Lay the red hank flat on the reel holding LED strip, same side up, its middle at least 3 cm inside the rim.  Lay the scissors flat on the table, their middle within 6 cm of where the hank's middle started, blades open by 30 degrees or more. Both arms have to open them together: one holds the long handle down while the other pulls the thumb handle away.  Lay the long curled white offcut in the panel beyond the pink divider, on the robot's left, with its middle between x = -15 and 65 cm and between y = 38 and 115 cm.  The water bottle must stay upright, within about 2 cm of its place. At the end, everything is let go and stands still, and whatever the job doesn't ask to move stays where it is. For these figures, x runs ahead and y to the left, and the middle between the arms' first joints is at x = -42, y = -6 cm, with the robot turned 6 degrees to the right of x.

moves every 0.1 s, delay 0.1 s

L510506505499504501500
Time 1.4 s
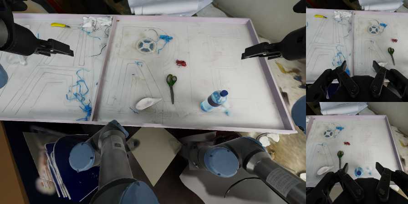C571 R591584323503588548600498497087 L411587330505588547600496495087

L521512510499507502500
L540523519498514504500
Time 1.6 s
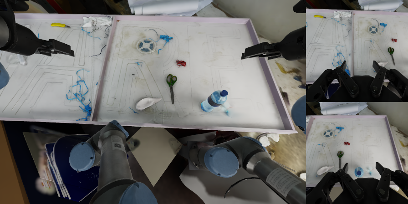C571 R591584323503588548600498497087 L414588331506589546600497491087

L551529525497517505500
L560535529496521505495
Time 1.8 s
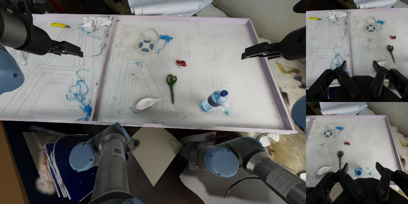C571 R591584323503588548600498497087 L423593336508589544598500481087

L561536530496521505495
L562536529497521506493
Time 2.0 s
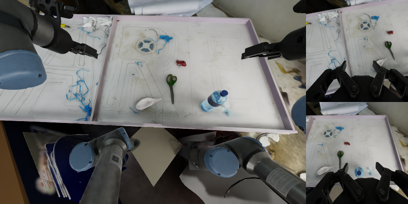C571 R591584323503588548600498497087 L434600341511591541595503468082

L563536530497521506500
L562536530496521506500
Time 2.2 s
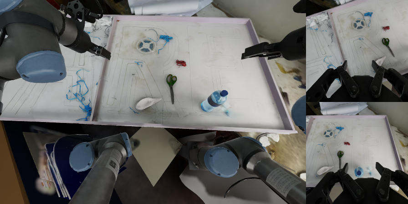C571 R591584323503588548600498497087 L445606346513592537590506456080

L561536530496522506500
L562535530496522506500
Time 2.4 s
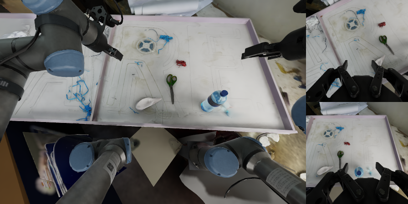C571 R591584323503588548600498497087 L456613352514593533582507444080

L562535530497522506500
L562535531497522506494
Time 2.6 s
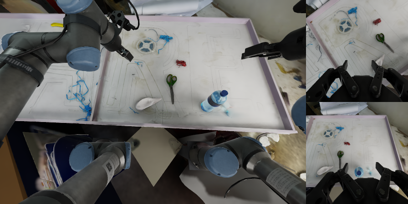C571 R591584323503588548600498497087 L468619357515595529573509433080

L561535530497522506494
L562535530496521506492
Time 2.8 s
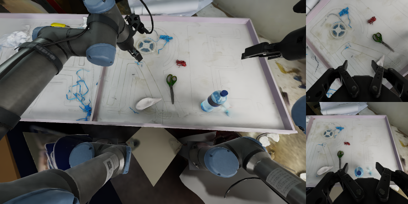C571 R591584323503588548600498497087 L479626362515596525563510423074

L562535530496521506500
L562536530496521506500
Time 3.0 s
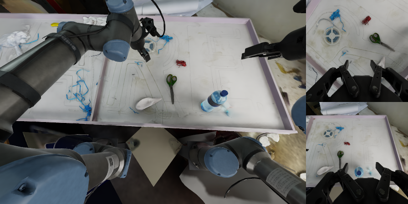C571 R591584323503588548600498497087 L490632368514597521552510415072

L561536529496522505500
L562536530497522505500
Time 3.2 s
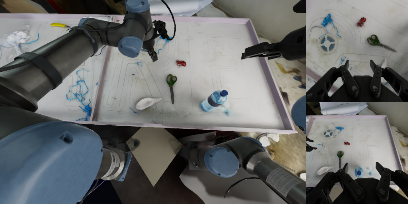C571 R591584323503588548600498497087 L502638373513598516540510409072

L561536530497522506500
L562536530497521506494
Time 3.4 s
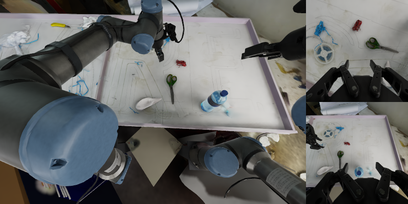C571 R591584323503588548600498497087 L513645379512598513526509404072

L561536529496521506494
L561538529496521506492
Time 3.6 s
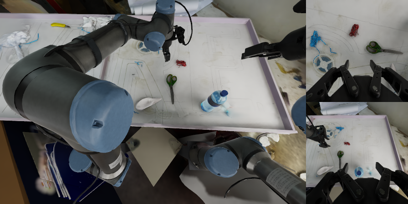C571 R591584323503588548600498497087 L524651384510599509513508401066

L560539529496521506500
L553540526497520505500
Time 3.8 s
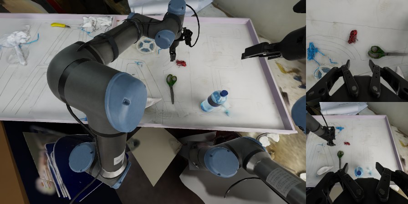C571 R591584323503588548600498497087 L535658389507600506499506400064

L547539523497519505500
L539539518497517505500
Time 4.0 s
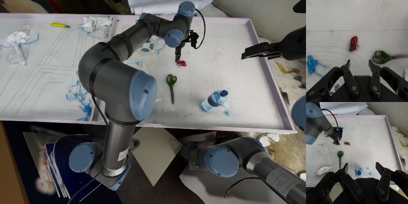C571 R591584323503588548600498497087 L544665394505600503487504401064

L536538517497516505500
L524530511498511503500
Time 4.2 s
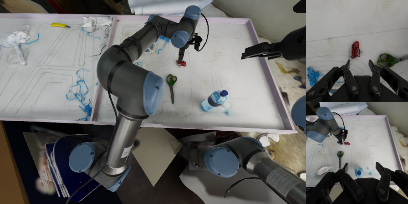C571 R591584323503588548600498497087 L550672397502600501477501403064

L516521508499508502500
L506510502499503501500
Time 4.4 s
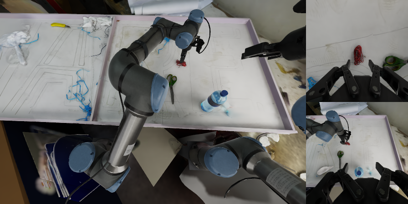C571 R591584323503588548600498497087 L554676398500600500472500404064

L503505501
hold
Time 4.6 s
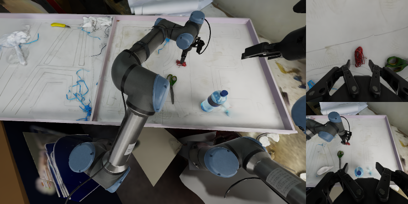C571 R591584323503588548600498497087 L554677399500600500471500404064

hold
hold
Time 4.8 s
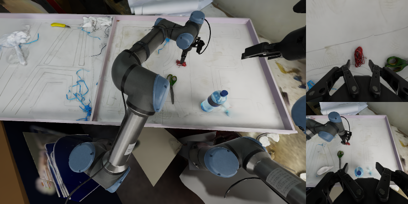C571 R591584323503588548600498497087 L554677399500600500471500404064

L501506499500496500500
L502511499500492500500
L502515498501489500500
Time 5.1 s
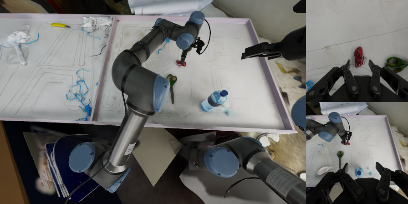C571 R591584323503588548600498497087 L555679399500600500475500403064

L502515498500489500500
L501515499500493500500
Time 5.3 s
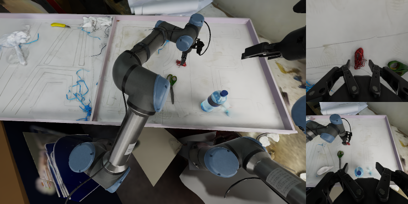C571 R591584323503588548600498497087 L555682398500600500482500402064

L501513500
L500514500
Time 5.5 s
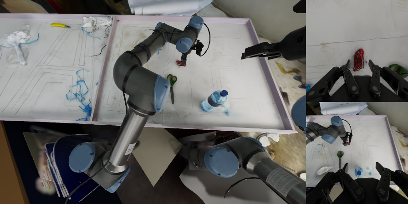C571 R591584323503588548600498497087 L555684398500600500484500401064

L500514499
L500509500
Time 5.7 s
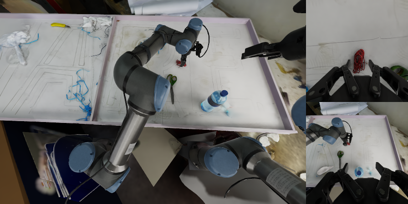C571 R591584323503588548600498497087 L555686398500600500484500401064

L500505500
L500501500500500500460
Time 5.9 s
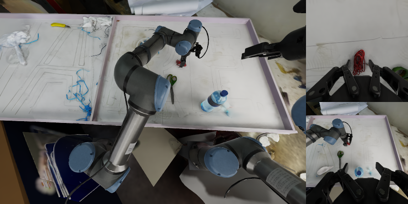C571 R591584323503588548600498497087 L555687398500600500484500401064

L500501500500500500460
L500500500500500500460
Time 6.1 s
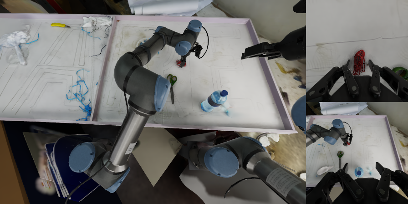C571 R591584323503588548600498497087 L555688398500600500484500401056

L500500500500500500460
L500500500500500500460
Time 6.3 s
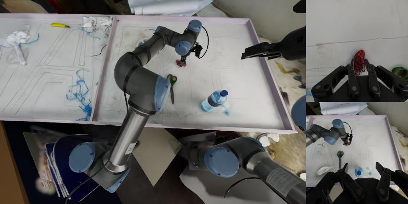C571 R591584323503588548600498497087 L555688398500600500484500401040

L500500500500500500460
L500487500500500500460
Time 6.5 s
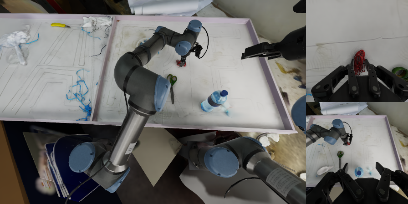C571 R591584323503588548600498497087 L555688398500600500484500401040

L500475500
L494461504
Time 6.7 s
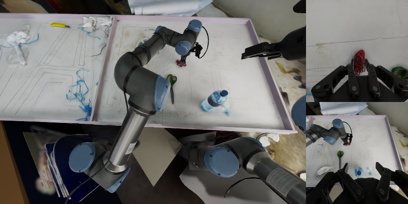C571 R591584323503588548600498497087 L555685398500600499484499401040

L489456508
L468466521501497500490
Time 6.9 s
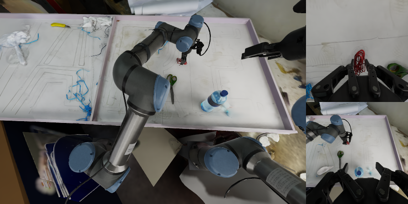C571 R591584323503588548600498497087 L553678399500600499484499401040

L453478531501495500490
L438490540500493500490
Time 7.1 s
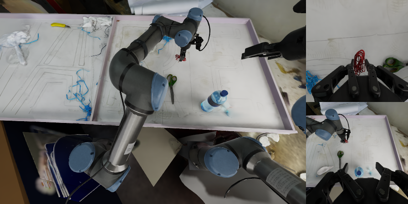C571 R591584323503588548600498497087 L546674404500600500487500401040

L436494542500494500490
L434496543500494500490
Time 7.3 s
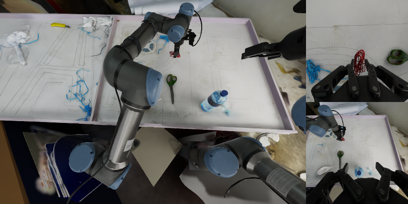C571 R591584323503588548600498497087 L534673411500600499491499400040

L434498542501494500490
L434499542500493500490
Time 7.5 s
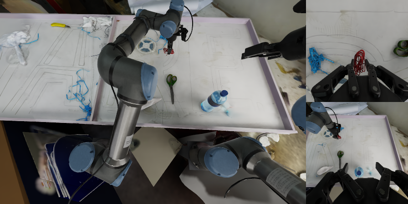C571 R591584323503588548600498497087 L523672419500600500495500400037

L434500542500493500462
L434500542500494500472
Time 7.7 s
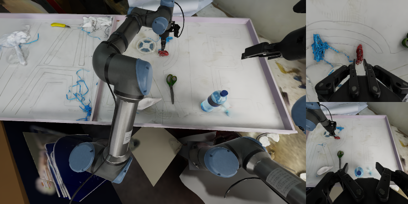C571 R591584323503588548600498497087 L511672427500600500499500400019

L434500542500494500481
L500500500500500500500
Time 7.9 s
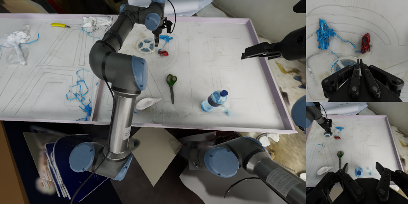C571 R591584323503588548600498497087 L499672434500600500503500400000

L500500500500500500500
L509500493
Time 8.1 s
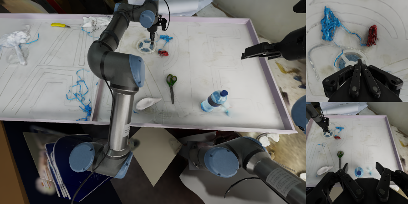C571 R591584323503588548600498497087 L504673431500600499501499400000

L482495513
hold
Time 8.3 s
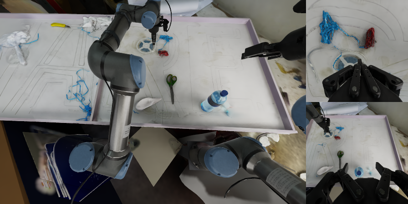C571 R591584323503588548600498497087 L499672435500600500503500400000

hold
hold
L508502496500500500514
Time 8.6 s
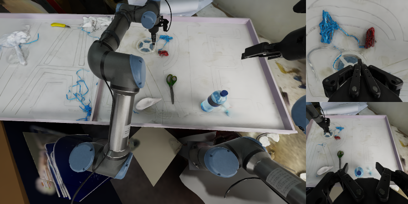C571 R591584323503588548600498497087 L499672434500600500503500400000

L515504492500501500512
L523505488500501500526
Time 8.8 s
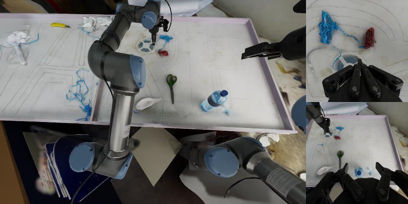C571 R591584323503588548600498497087 L501674433500600500503500400012

L525504487500502500514
L527503487500501500529
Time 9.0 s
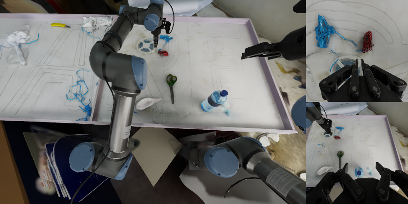C571 R591584323503588548600498497087 L505675431500600499502499400024

L527503487501502500517
L526503487501501500529
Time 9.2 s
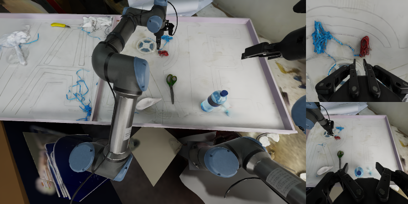C571 R591584323503588548600498497087 L510676428500600499501499400038

L526505486500502500518
L521502490500501499521
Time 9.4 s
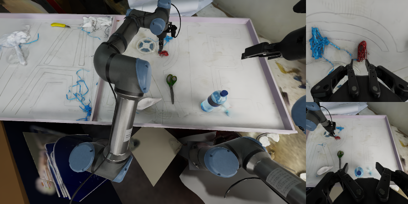C571 R591584323503588548600498497087 L515677425499600499500499400054

L516502492500501499509
L507502496500500500506
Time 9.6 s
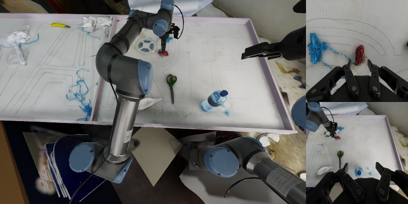C571 R591584323503588548600498497087 L518678424500600499499499400062

L504499499
L500498501
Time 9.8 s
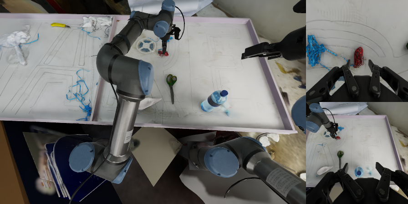C571 R591584323503588548600498497087 L519677423500600499499499400063

hold
hold
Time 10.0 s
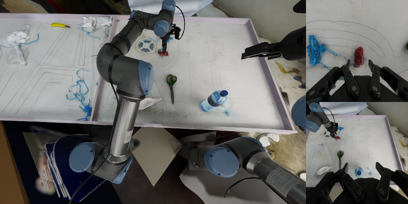C571 R591584323503588548600498497087 L519677423500600499499499400063

hold
L500504500
L501509500
L501513500
L502514501501500499500
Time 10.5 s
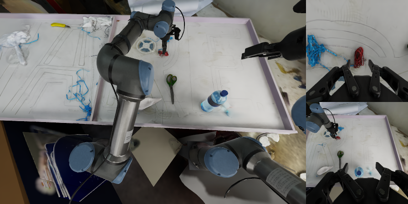C571 R591584323503588548600498497087 L519680423500600499499499400063

L502514500
L501514500
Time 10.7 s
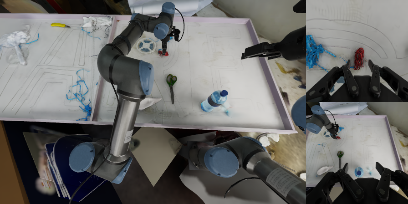C571 R591584323503588548600498497087 L519682424500600500499500400063

L500511500
L500513500
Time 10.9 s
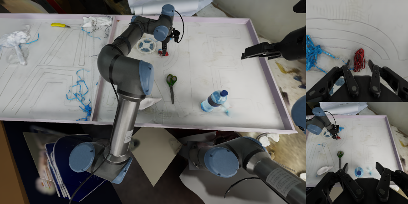C571 R591584323503588548600498497087 L519684424500600500499500400063

L500509500
L500504501
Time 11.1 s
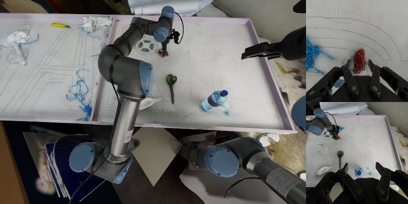C571 R591584323503588548600498497087 L519686424500600500499500400063

L500501500500500500460
L500500500500500500460
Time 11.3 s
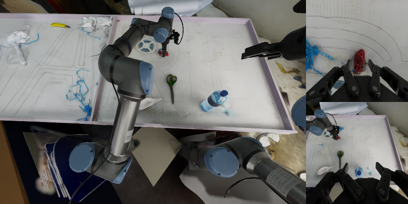C571 R591584323503588548600498497087 L519686424500600500499500400062

L500500500500500500460
L500499500500500500460
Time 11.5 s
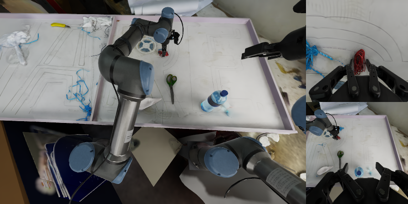C571 R591584323503588548600498497087 L519687423500600500499500400040

L500499500500500500460
L500500500500500500460
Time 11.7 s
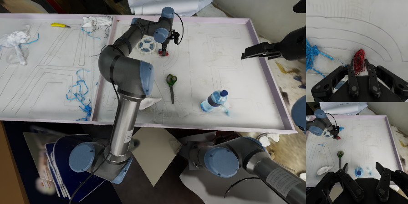C571 R591584323503588548600498497087 L519686424500600500499500400040

L500500500500500500460
L500488500
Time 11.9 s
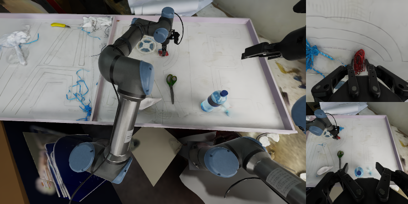C571 R591584323503588548600498497087 L519686424500600500499500400040

L500476500
L494463504
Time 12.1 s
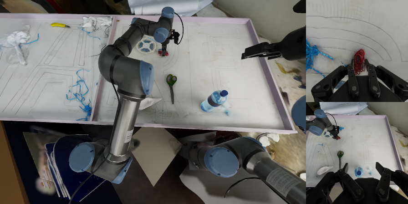C571 R591584323503588548600498497087 L519684423500600500499500400040

L488459508501499500490
L467468520501496500490
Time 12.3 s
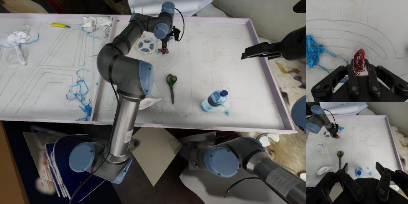C571 R591584323503588548600498497087 L518679424500600500499500400040

L451479529500493500490
L437491537500492500490
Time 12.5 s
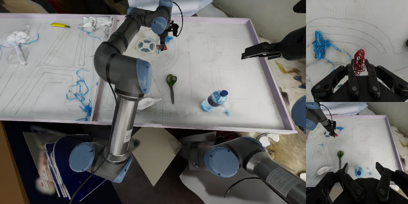C571 R591584323503588548600498497087 L510672429500600501503501400040

L435499537500492500490
L438505535500493500490
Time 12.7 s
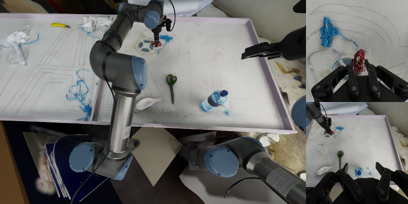C571 R591584323503588548600498497087 L498671436500600500508500400040

L442507533500493500490
L463518521500496500490
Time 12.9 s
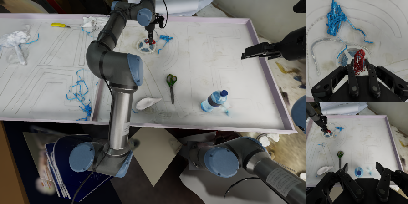C571 R591584323503588548600498497087 L487672442500600500512500401040

L480526511
L496527502
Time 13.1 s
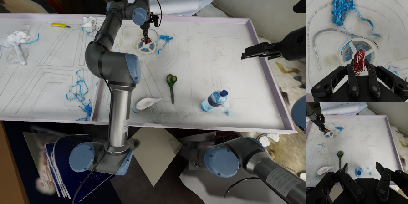C571 R591584323503588548600498497087 L483676445500600501514501401040

L497521502
L500512500
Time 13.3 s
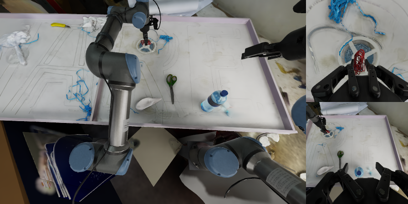C571 R591584323503588548600498497087 L483679445500600501514501401040

L500506500
hold
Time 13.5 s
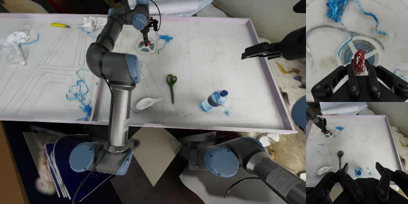C571 R591584323503588548600498497087 L483681445500600501514501401040

hold
hold
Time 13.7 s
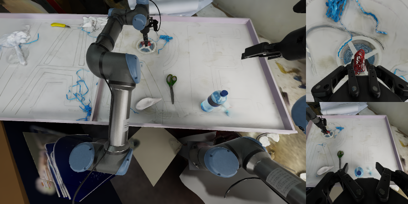C571 R591584323503588548600498497087 L483681445500600501514501401040

R495511504498500500500 L500502500
R489521507497500500500 L500503500
R479542514494499500486 L500503500500499500521
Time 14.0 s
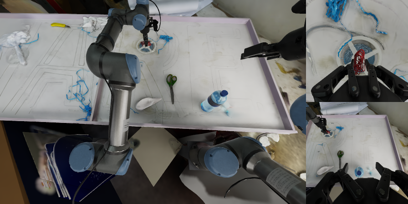C571 R590587325503588546600498497087 L483682445500600501514501401040

R473553518492499500486 L500501500500499500521
R469564522490499500476 L500500500500499500521
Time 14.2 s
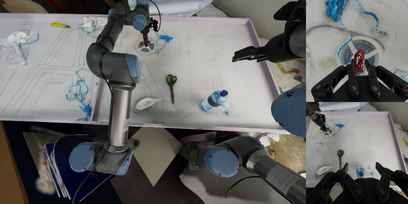C571 R585596328503590543600498498074 L483682445500600501515501401045

R467564522490500501489 L500500500500500500515
R467566523490500501481 L500487500
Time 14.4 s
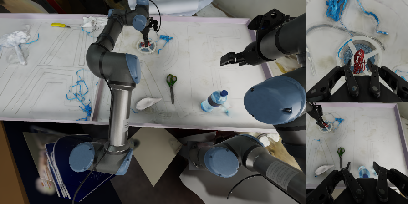C571 R579608332503593537600498498064 L483682445500600501515501401061

R467565522490499501489 L500475500
R467566522490499500480 L513466495501499494491
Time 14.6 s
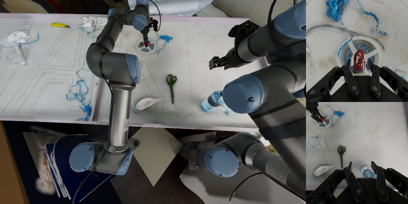C571 R573620336502595531600499498055 L483679445500600500515500401061

R467566522490499500489 L525464491503499488491
R467566522490499500480 L546479482504497478475
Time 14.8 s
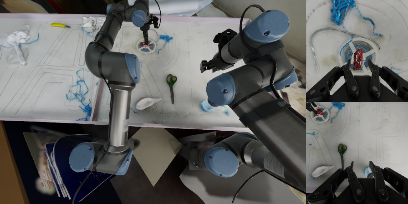C571 R567631340502597525600498499044 L487673443507600501515500401052

R467566522490499501490 L557493478506496473483
R466565522490499501481 L566504474506495469468
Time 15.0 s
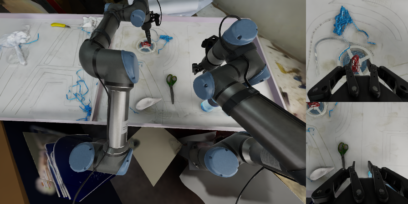C571 R561643344501598519600499500034 L497672439523597504518500402037

R466565523491500501490 L565503474506496470482
R468558522492499500486 L562502475506496471469
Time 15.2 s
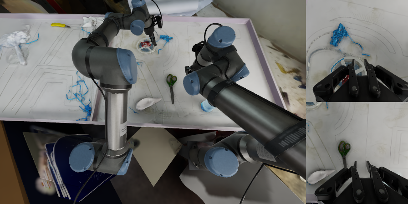C571 R555655348500599513600499501025 L508673435541591509521500402020

R470552520492500500495 L559502476506496472484
R472545518492499500500 L543500483504497480481
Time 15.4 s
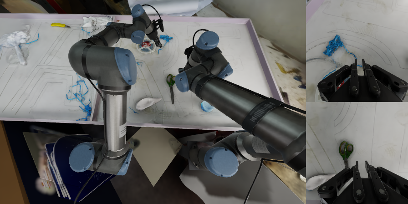C571 R550665352501600508600499501020 L519674430556582514523500403005

R473542518493500501500 L529499489502498487495
R480531514495499501500 L512499496501499495495
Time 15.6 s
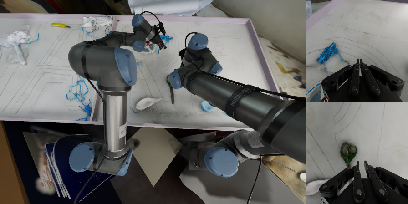C571 R545673355500600503600500501019 L525674428563576516524500403000

R486521510497500500500 L505501497
R494509504
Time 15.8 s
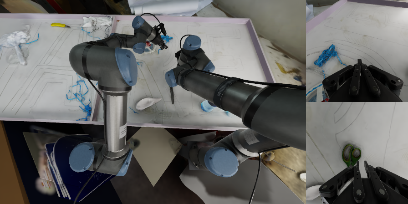C571 R543677357500600501600500502019 L526674427565574516525499403000

R497504502
hold
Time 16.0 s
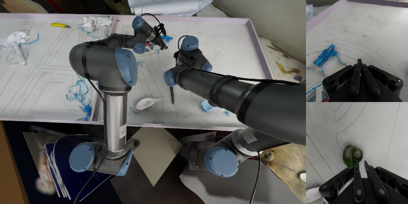C571 R542678358500600500600500501019 L526674427565574516525499403000

hold
R501505508500501500500
R502511516499502501500
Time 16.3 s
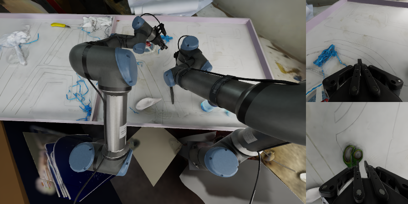C571 R542678358500600500600500501019 L526674427565574516525499403000

R502516518
R501517514
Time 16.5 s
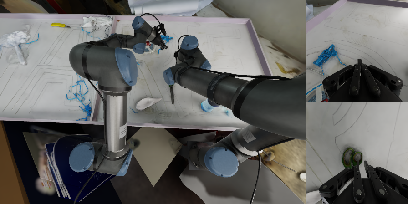C571 R542681362500600499600500500019 L526674427565574516525499403000

R501516506
R501516503
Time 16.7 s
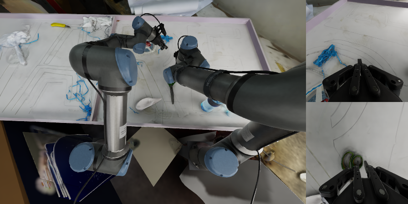C571 R542684364499600499600501500019 L526674427565574516525499403000

R500510500
R500505500
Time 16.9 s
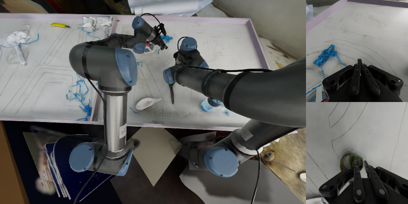C571 R542687364499600500600501500019 L526674427565574516525499403000

R500500500500501500480
R500500499500501500480
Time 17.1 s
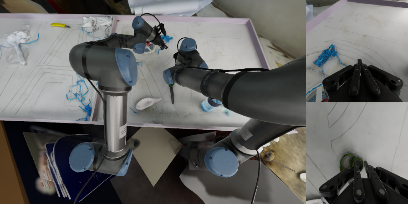C571 R542687364499600500600501500019 L526674427565574516525499403000

R500500499500501500480
R500500499500500500494
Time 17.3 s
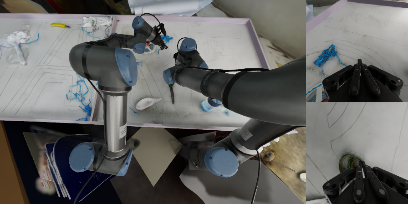C571 R542687364499600500600501499006 L526674427565574516525499403000

R500500500500500500494
R500500500500500500494
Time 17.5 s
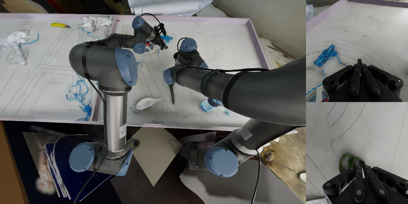C571 R542687364499600500600501499006 L526674427565574516525499403000

R500489500
R500478500
R503467506
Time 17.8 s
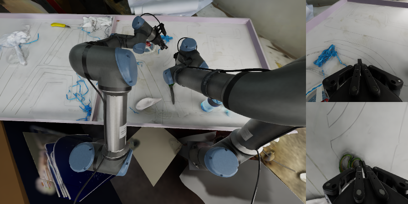C571 R543684363500600499600500499006 L526674427565574516525499403000

R506465512500501500494
R516474530500505500494
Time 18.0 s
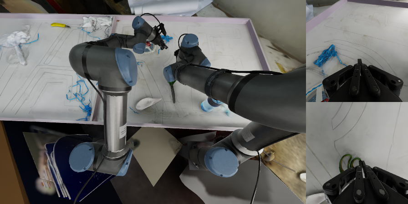C571 R543679364500600499600500499006 L526674427565574516525499403000

R524485544500509500494
R531496556501511500494
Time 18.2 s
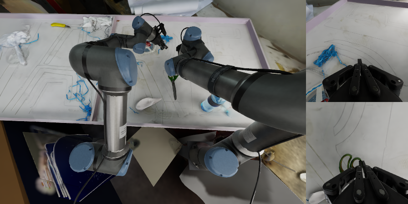C571 R547674372500600499600500494006 L526674427565574516525499403000

R532499557500511499494
R533500558500511499494
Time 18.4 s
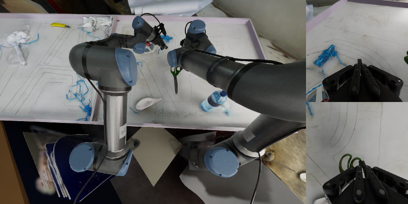C571 R553674382500600500599500487006 L526674427565574516525499403000

R533500558500511500494
R533501557500511500494 L512501494
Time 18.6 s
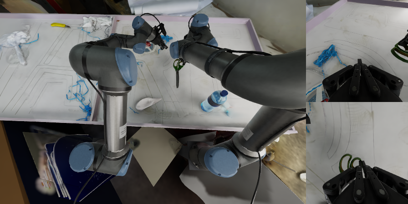C571 R558674390500600499598500482006 L526674427565574516525499403000

R532501558500511500494 L523502487
R528506551500510500494 L539503477
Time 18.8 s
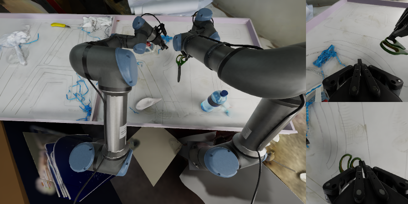C571 R565674403500600499596500474006 L530674425565574516525499403000

R525512544500509500494 L546504473
R515522524500505500494 L552504469500501500500
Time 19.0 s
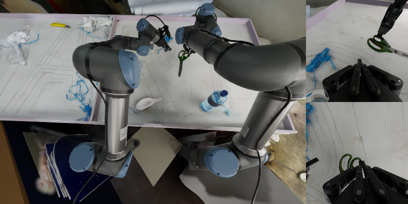C571 R570675411500600500595500468005 L538675420565574516525499403000

R507527511 L551505470
R501525501 L541511475
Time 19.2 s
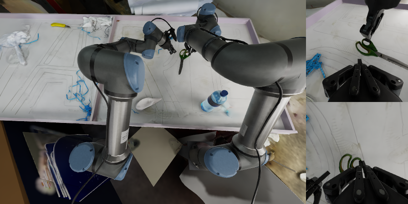C571 R571680414500600500594500467005 L547675415565574516524500403000

R500520501 L532516481
R501511500 L518521489
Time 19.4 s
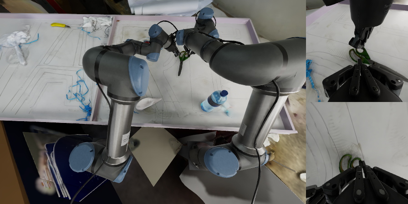C571 R571683414500600500594500467005 L554677411565574516524500403000

R501506500 L511520493
L503514498
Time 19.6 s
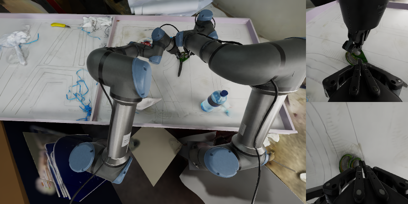C571 R571685414500600500594500467005 L556679410565574516524500403000

L501508499
L499504500
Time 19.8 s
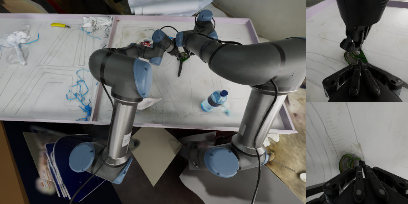C571 R571685414500600500594500467005 L557681409565574516524500403000

L499504500
L499504500
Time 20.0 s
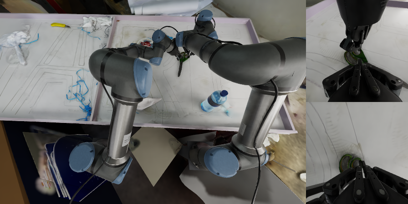C571 R571685414500600500594500466005 L557681409565574516524500403000

L500503500
hold
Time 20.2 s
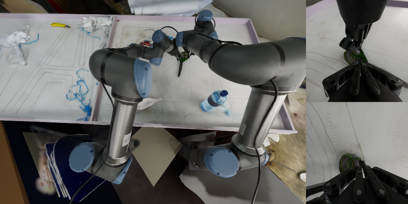C571 R571685414500600500594500466005 L557682409565574516524499403000

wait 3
L500501500
L500502500
L500502500
L500502500
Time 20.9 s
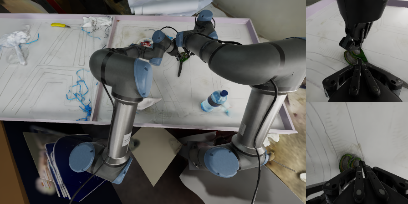C571 R571685414500600500594500466006 L556682409565574516524499403000

hold
hold
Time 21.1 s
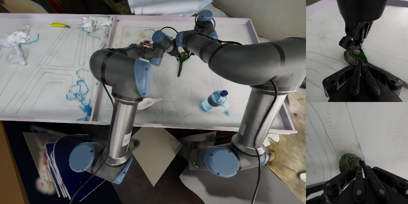C571 R571685414500600500594500466006 L557683410565574516524500403000

hold
L500501499
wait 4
L500501499
L500502500
hold
L500502500
L499502499
L499502499
L499502499
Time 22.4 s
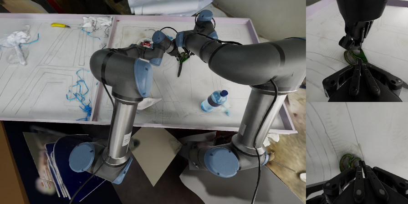C571 R571685414500600500594500466006 L557683410565574516524500403000

hold
hold
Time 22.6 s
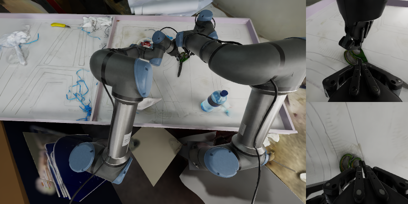C571 R571685414500600500594500466006 L557683410565574516524500403000

L500501499
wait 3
R502500497500504500494
R504500495500508500494
R507500491500515500494
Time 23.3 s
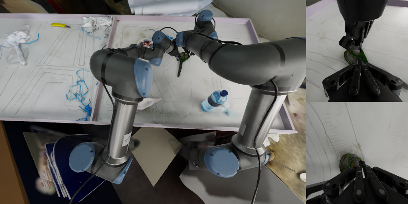C571 R572685414500600500593500462006 L557683410565574516524500403000

R509500489500518500494
R510500485500523500494 L499501499
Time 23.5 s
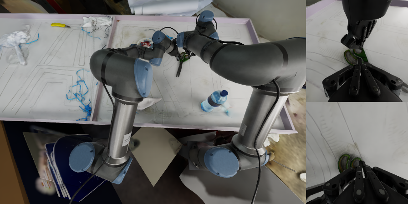C571 R573685412500600499588500452006 L557683410565574516524500403000

R511500483500525500494 L499500499
R510500481500527500494
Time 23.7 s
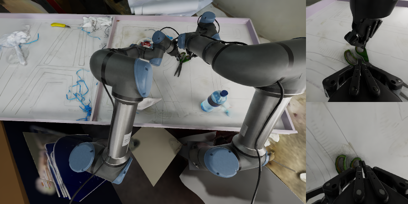C571 R575685409500600499580500440006 L557683409565574516524500403000

R509500481500526500494
R506500482500524500494
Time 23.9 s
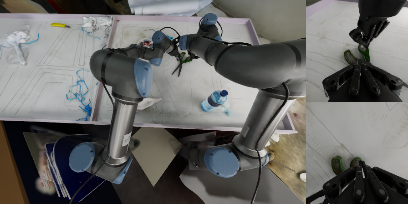C571 R577685405500600499568500427006 L557683409565574516524500403000

R505500483500522500494
R503500486500517500494
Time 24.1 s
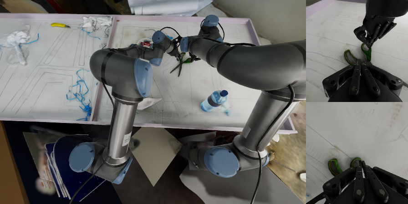C571 R577685402500600499557499418006 L557683409565574516524500403000

R502500489500514500494
R501500494500507500494
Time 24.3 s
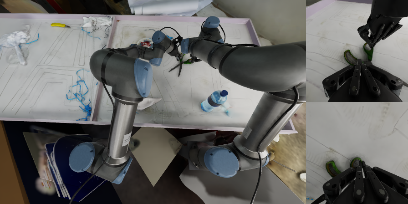C571 R578685400500600499550499413006 L557683409565574516524500403000

R501500498500503500494
L500500500
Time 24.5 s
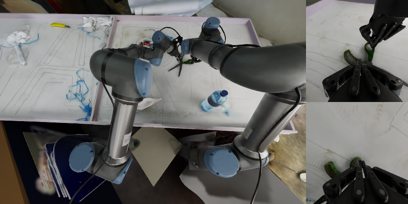C571 R578685399500600499547499412005 L557683409565574516524500403000

L500500500
R500500500501500500514 L499500500
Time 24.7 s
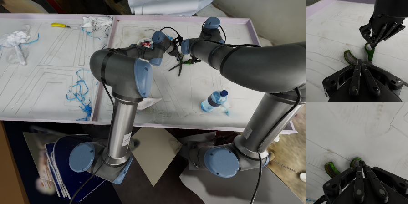C571 R578685399500600499548499412005 L557683409565574516524499403000

R500500500501500500512 L499500499
R500488500500500500512 L493489498
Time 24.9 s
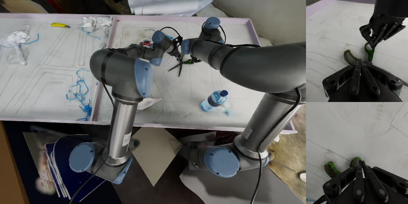C571 R578685399499600500548500412014 L556683409565574516524499403000

R501477499 L488477497
R504464500 L476468488500500502514
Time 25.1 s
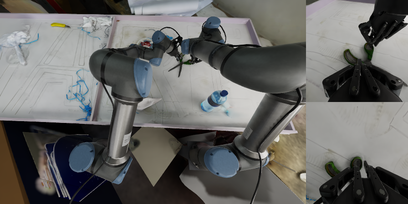C571 R578681399500600499548499412017 L554680409565575515524499403000

R507461500501500499500 L468467480500499504500
R518458500503492498517 L462477463498498507512
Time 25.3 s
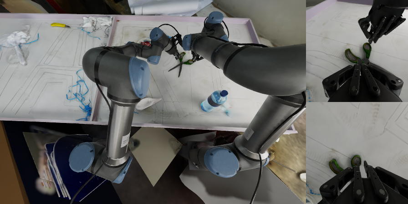C571 R579674399500600499547499412017 L549675405563576515524499403012

R528459500504484496517 L462486455497497509500
R538460500505479495533 L462493447496496511508
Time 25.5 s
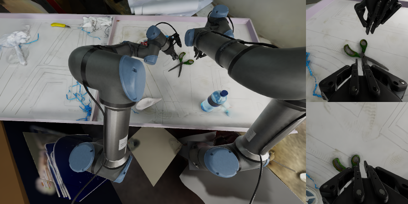C571 R583667399502600502555501416029 L542673397559580515526498404013

R541461501505479495521 L462493447497496511509
R543461500505479495532 L462494446496495512521
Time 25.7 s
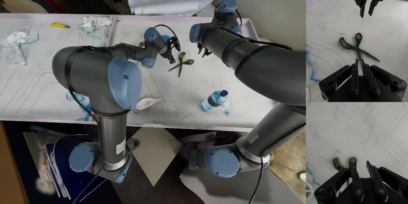C571 R589661399504600505563501422040 L537672390554583514528498404017

R543462500504479495521 L463495446495496513512
R541463500505479495531 L463497447495495514522
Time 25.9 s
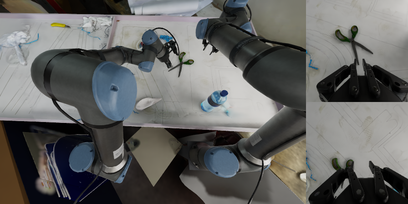C571 R598652399507599509575501434063 L528672378545589513532498405033

R540464501505480496519 L463499447495496514511
R529474501504485497520 L463501446496496513519
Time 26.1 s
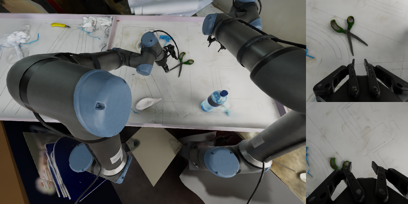C571 R606646399508599513583501445079 L521672368536593511535498406043

R520483500502490498508 L463502446496496512510
R508493500501496499505 L463504446496496511518
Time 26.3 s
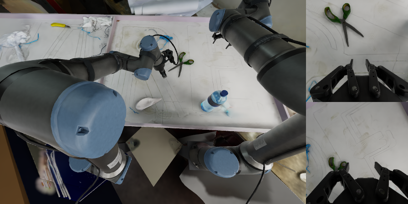C571 R610642400508598515587500451087 L514672358528595509537498407053

R504496500 L463505446496496510510
L463506446496497510517
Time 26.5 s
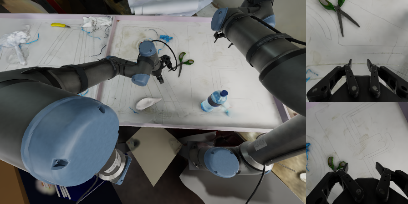C571 R611641399508598516588500452087 L507674348521597507540498408061

L463506446497497510509
L463507447497497510515
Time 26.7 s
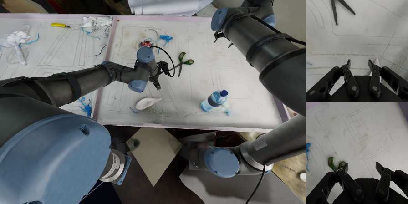C571 R611641399508598516588500452087 L500675338515599505542498409070

L463508447497496509508
L465508449497497509514
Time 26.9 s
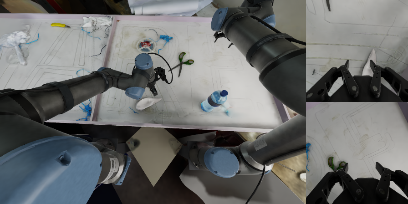C571 R611641400508598516588500452087 L495676331510599504543499410074

L467508451497497508507
L476505465498498506509
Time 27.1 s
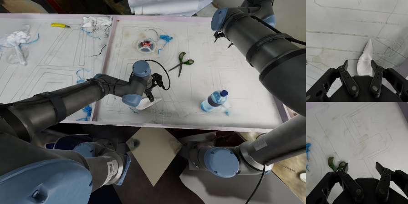C571 R611641400508598516588500452087 L487679320503600501545500411084

L484503477498498504500
L494500492
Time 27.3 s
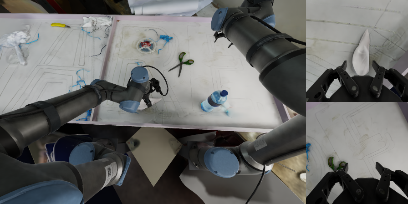C571 R611641400508598516588500452087 L484679315500600500547500412087

L498500497
hold
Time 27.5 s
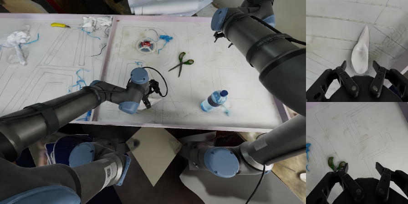C571 R611641400508598516588500452087 L483680314499600499547500412087

hold
L500505500501499500500
L500510499501497499500
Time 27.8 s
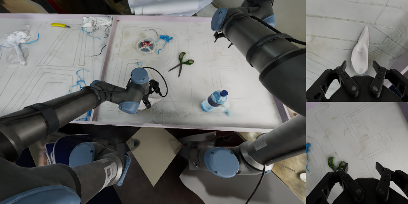C571 R611641400508598516588500452087 L483680314499600500547500412087

L499516497501497499500
L499516498
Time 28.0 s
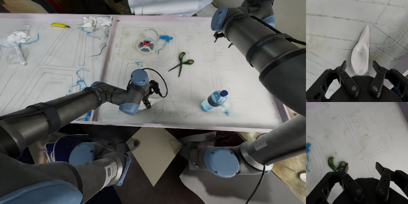C571 R611641400508598516588500452087 L483683313500600500549500413087

L499516499
L500515500
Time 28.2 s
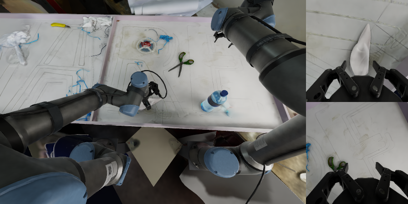C571 R611641400508598516588500452087 L483686313500600500549500413087

L500509500
L500504501
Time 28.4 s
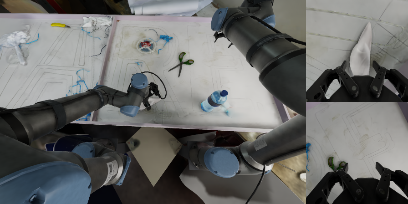C571 R611641400508598516588500452087 L483688313500600500549500413087

L500499500500499500467
L500499500500499500467
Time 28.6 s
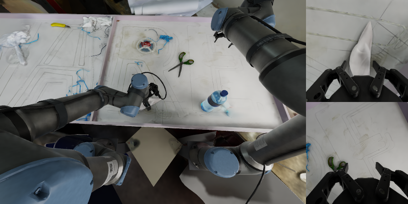C571 R611641400508598516588500452087 L483688313500600500549500413086

L500499500500499500468
L500499501501500500483
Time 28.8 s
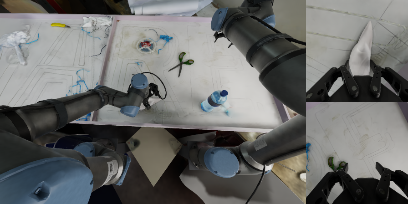C571 R611641400508598516588500452087 L483688313500600500550500414069

L500499501501500500485
L500500501501500500485
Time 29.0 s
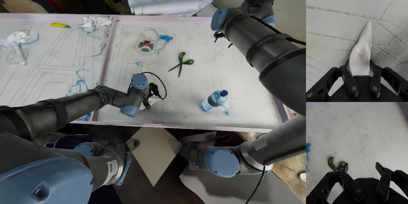C571 R611641400508598516588500452087 L483688313500600501550501413069

L500500500500500500485
hold
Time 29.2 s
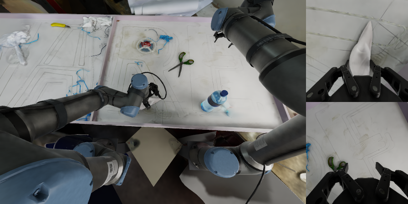C571 R611641400508598516588500452087 L483688313500600501550501413069

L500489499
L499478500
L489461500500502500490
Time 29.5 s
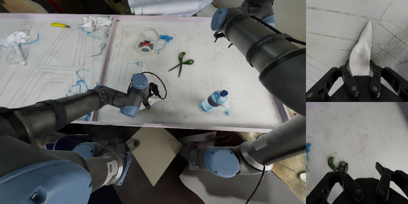C571 R611641400508598516588500452087 L482685313500600501550501413065

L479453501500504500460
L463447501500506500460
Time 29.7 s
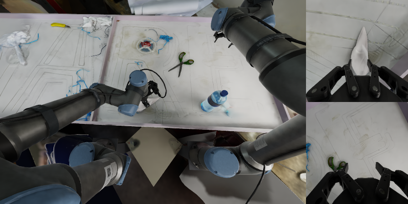C571 R611641400508598516588500452087 L479677313500600500548500412053

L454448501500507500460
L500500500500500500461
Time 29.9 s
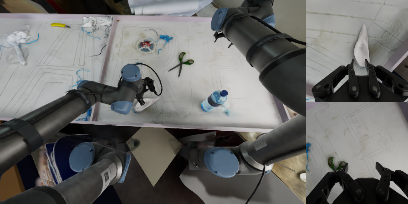C571 R611641400508598516588500452087 L471667313500600500544500410023

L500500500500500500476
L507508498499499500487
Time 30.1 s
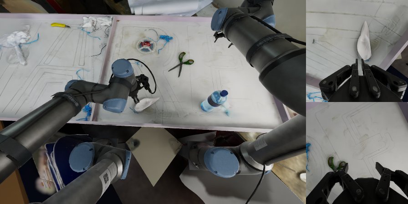C571 R611641400508598516588500452087 L475671313500600500546500411000

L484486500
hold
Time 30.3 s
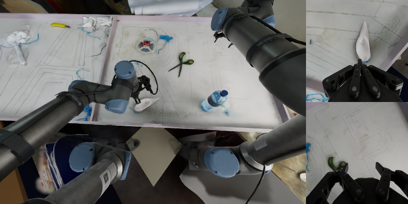C571 R611641400508598516588500452087 L471667313500600500544500410000

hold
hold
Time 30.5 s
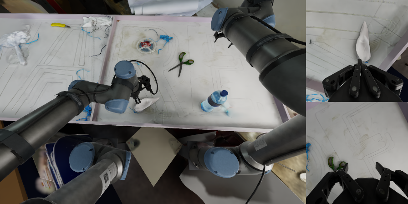C571 R611641400508598516588500452087 L471667313500600500544500410000

hold
L504505500500498500515
L507509500500497500515
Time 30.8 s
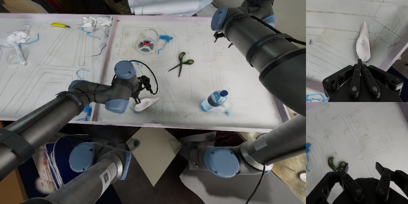C571 R611641400508598516588500452087 L471667313500600500545500411000

L509512499500495500530
L509512499500495500518
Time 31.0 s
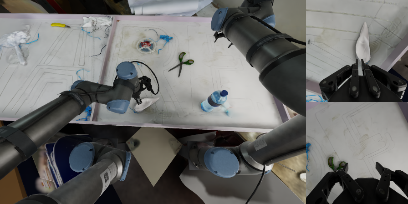C571 R611641400508598516588500452087 L473670313500600500547500412015

L509512499500495500530
L510512499500496500518
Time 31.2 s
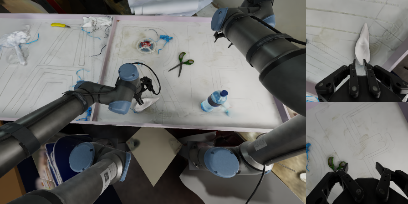C571 R611641400508598516588500452087 L475672313500600500550500414031

L509512499500496500530
L509513499500495500518
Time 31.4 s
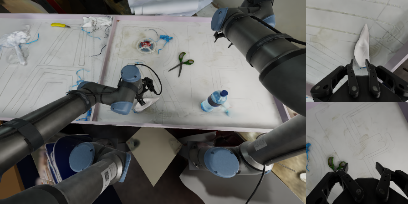C571 R611641400508598516588500452087 L477674313500600500552500415046

L509513499500495500530
L510513499500495500519
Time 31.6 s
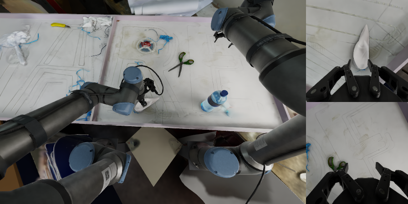C571 R611641400508598516588500452087 L478676312500600500555500417061

L509511500500496500526
L507510500500496500514
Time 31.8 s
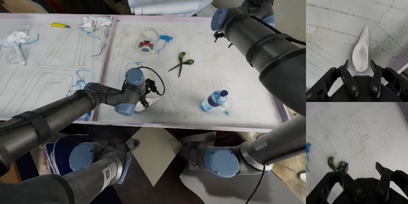C571 R611641400508598516588500452087 L480679312500600500558500418076

L504505500500498500511
L502502500
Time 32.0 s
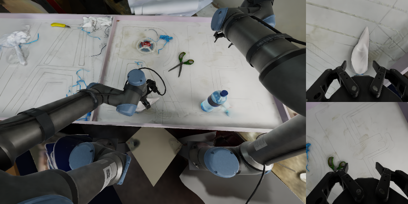C571 R611641400508598516588500452087 L481680312500600500559500419087

hold
hold
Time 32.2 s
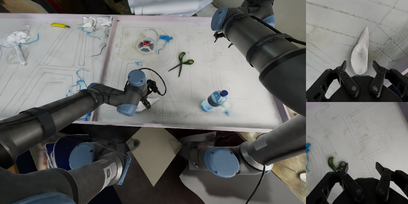C571 R611641400508598516588500452087 L481680312500600500559500419087

L499504499
L498509498
L497513497
L497514498
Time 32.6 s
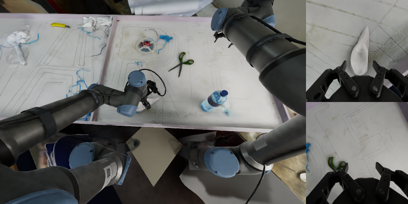C571 R611641400508598516588500452087 L480682312500600500559500419087

L497514499
L498514500
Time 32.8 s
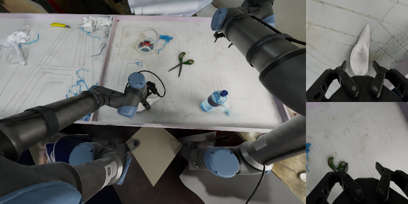C571 R611641400508598516588500452087 L480685311500600500559500419087

L499513500
L500512500
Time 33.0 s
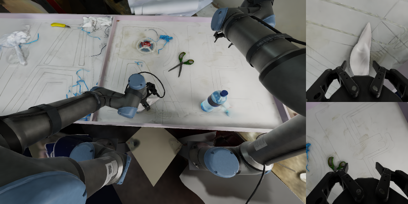C571 R611641400508598516588500452087 L480687311500600500559500419087

L500507500
L500503500
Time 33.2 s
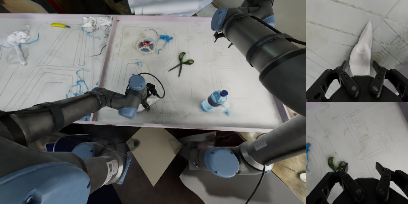C571 R611641400508598516588500452087 L480689312500600500559500419087

L499500500500500500467
L500500499500500500467
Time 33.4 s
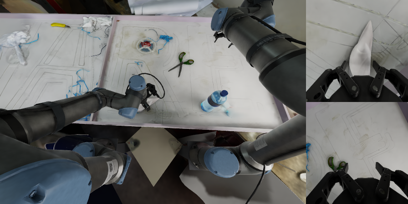C571 R611641400508598516588500452087 L480689312500600500559500419086

L500500499500500500468
L500500500500500500483
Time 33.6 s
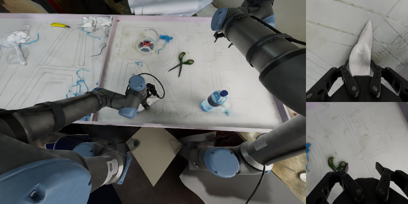C571 R611641400508598516588500452087 L480689311500600500559500419069

L500500500500500500485
L500500500500500500485
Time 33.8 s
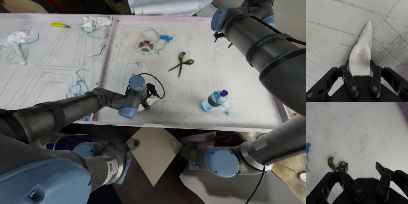C571 R611641400508598516588500452087 L480689311500600500559500419069

L499489500500500500460
L498478500500500500460
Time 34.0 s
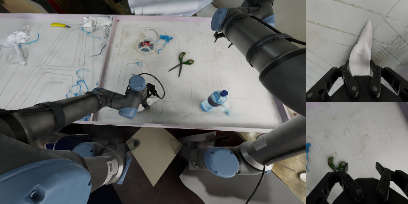C571 R611641400508598516588500452087 L480689311500600500559500419069

L489460501500502500460
L480452501500505500490
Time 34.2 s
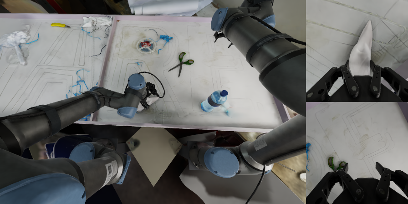C571 R611641400508598516588500452087 L479683311500600500559500419069

L465446502500508500490
L457447502500509500490
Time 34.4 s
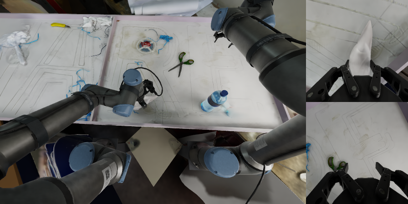C571 R611641400508598516588500452087 L473673311500600499555500416069

L442459502500509500490
L432472502501509500490
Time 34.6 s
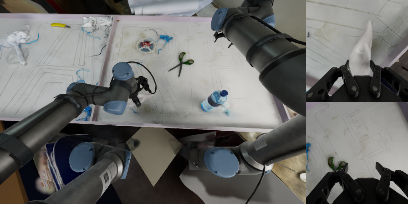C571 R611641400508598516588500452087 L464664312500600499550500413069

L424488502500508500490
L423495501500508500490
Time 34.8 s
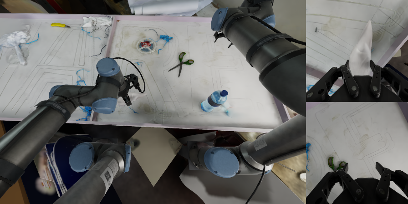C571 R611641400508598516588500452087 L450661312500600500545500411069

L422500501500508500490
L422500500500509500490
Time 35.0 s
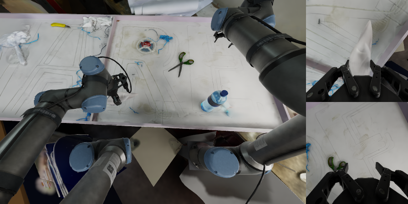C571 R611641400508598516588500452087 L436661312500600500540500408069

L422500501500509500490
L423500501500509500490
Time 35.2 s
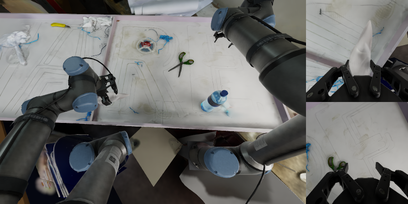C571 R611641400508598516588500452087 L422661313500600500535500406069

L422500501500509500490
L422500501500509500490
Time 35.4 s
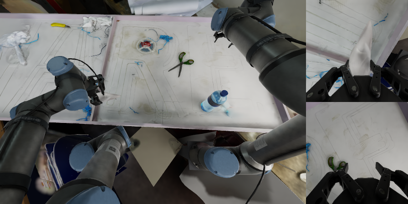C571 R611641400508598516588500452087 L408661313500600500530500404069

L422499501500508500490
L422500501500508500490
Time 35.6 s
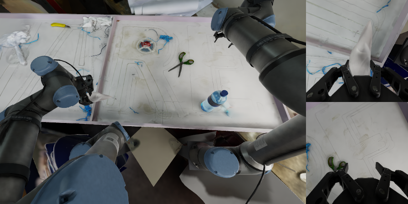C571 R611641400508598516588500452087 L394661313500600500524500403069

L422500502500508500490
L421500502500509500490
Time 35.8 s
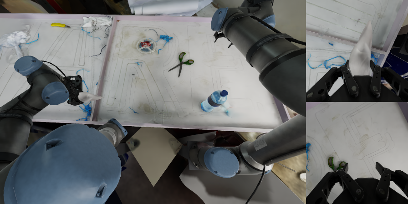C571 R611641400508598516588500452087 L380661313500600500519500402069

L422499501500509500490
L422499501500509500490
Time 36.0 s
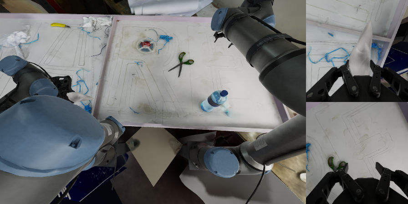C571 R611641400508598516588500452087 L365661314500600500514500401069

L422500501500508500490
L421500501500508500490
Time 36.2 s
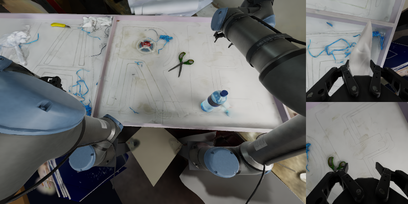C571 R611641400508598516588500452087 L351661314500600500508500400069

L422504501500508500490
L423508501500509500490
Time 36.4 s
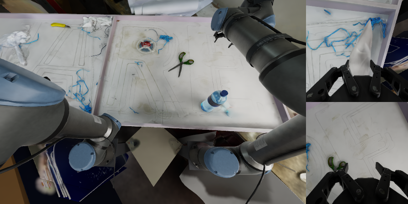C571 R611641400508598516588500452087 L341661314500600500505500400069

L436520501500507500490
L448529501500505500490
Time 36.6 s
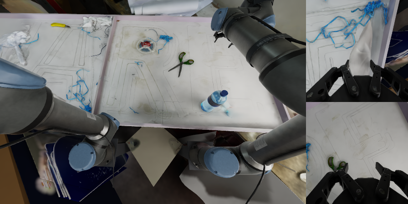C571 R611641400508598516588500452087 L327663315500600500499500400069

L466541501
L474545501
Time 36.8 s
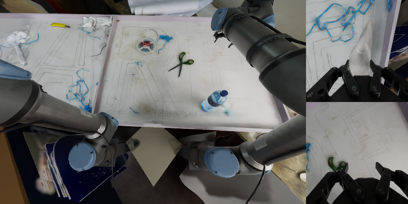C571 R611641400508598516588500452087 L317670315500600500496500400069

L486543500
L491537499
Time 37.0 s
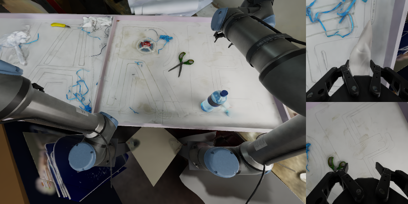C571 R611641400508598516588500452087 L314679315500600500496500400069

L497526499
L498520500
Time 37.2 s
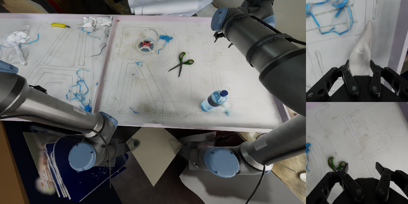C571 R611641400508598516588500452087 L313684315500600500496500400069

L500510500
L500505500
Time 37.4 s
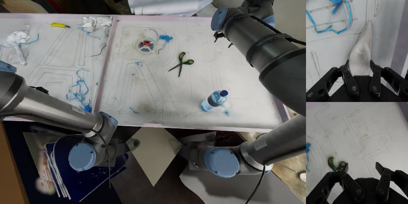C571 R611641400508598516588500452087 L313686315500600500496500400069

hold
hold
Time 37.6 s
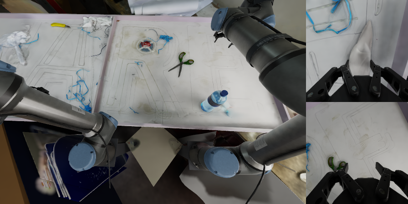C571 R611641400508598516588500452087 L313687315500600500496500400069

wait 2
L500502500
L500505500
L500504500500500500518
L500502500500500500518
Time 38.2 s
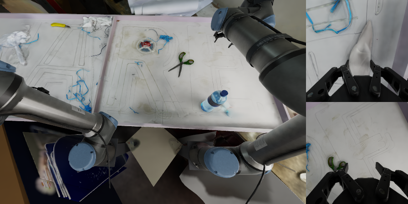C571 R611641400508598516588500452087 L313688315500600500496500400069

L500500500500500500518
L500500500500500500514
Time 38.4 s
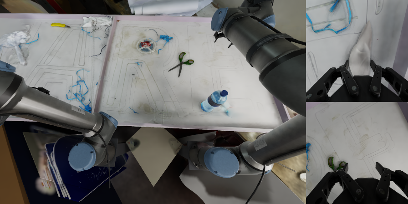C571 R611641400508598516588500452087 L313688315500600500496500400085

L500488500
L500476500
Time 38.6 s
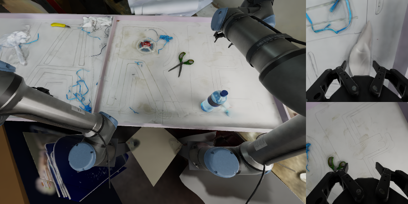C571 R611641400508598516588500452087 L313687315500600500496500400087

L502458498
L504451497
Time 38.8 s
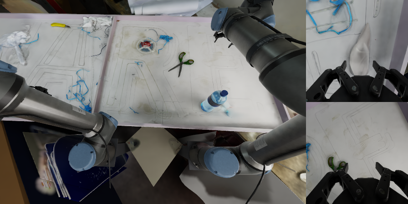C571 R611641400508598516588500452087 L313681315500600500496500400087

L509447493
L512450490
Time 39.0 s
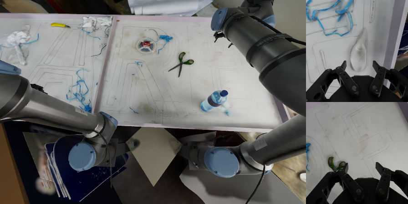C571 R611641400508598516588500452087 L315671314500600500496500400087

L511462491
L508474494
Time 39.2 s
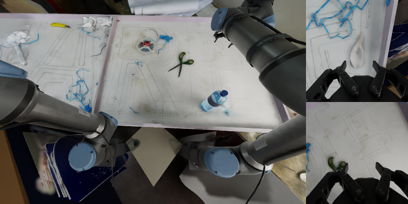C571 R611641400508598516588500452087 L317663312500600500496500400087

L503489498
L501495498
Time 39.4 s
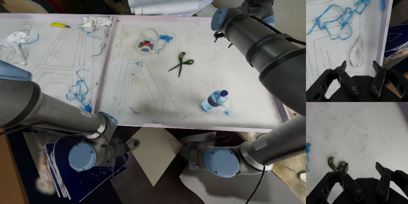C571 R611641400508598516588500452087 L318661311500600500496500400087

hold
hold
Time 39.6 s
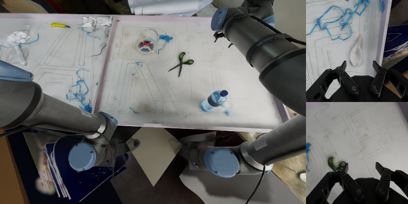C571 R611641400508598516588500452087 L318661311500600500496500400087

hold
hold
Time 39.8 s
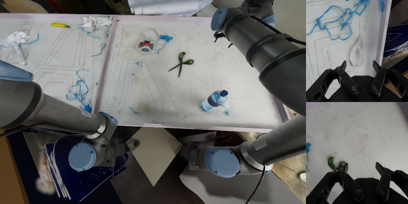C571 R611641400508598516588500452087 L318661311500600500496500400087

hold
hold
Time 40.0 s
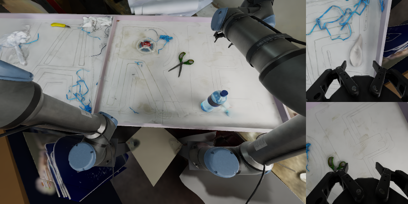C571 R611641400508598516588500452087 L318661311500600500496500400087

hold
hold
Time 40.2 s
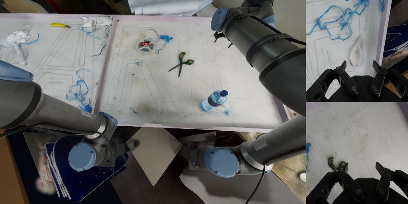C571 R611641400508598516588500452087 L318660311500600500496500400087

hold
hold
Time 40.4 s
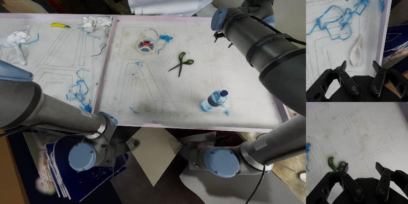C571 R611641400508598516588500452087 L318660311500600500496500400087

hold
hold
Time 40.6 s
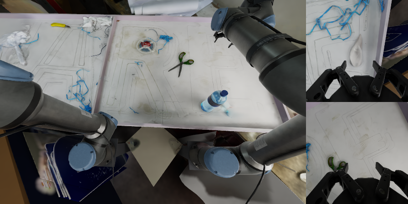C571 R611641400508598516588500452087 L318660311500600500496500400087

done
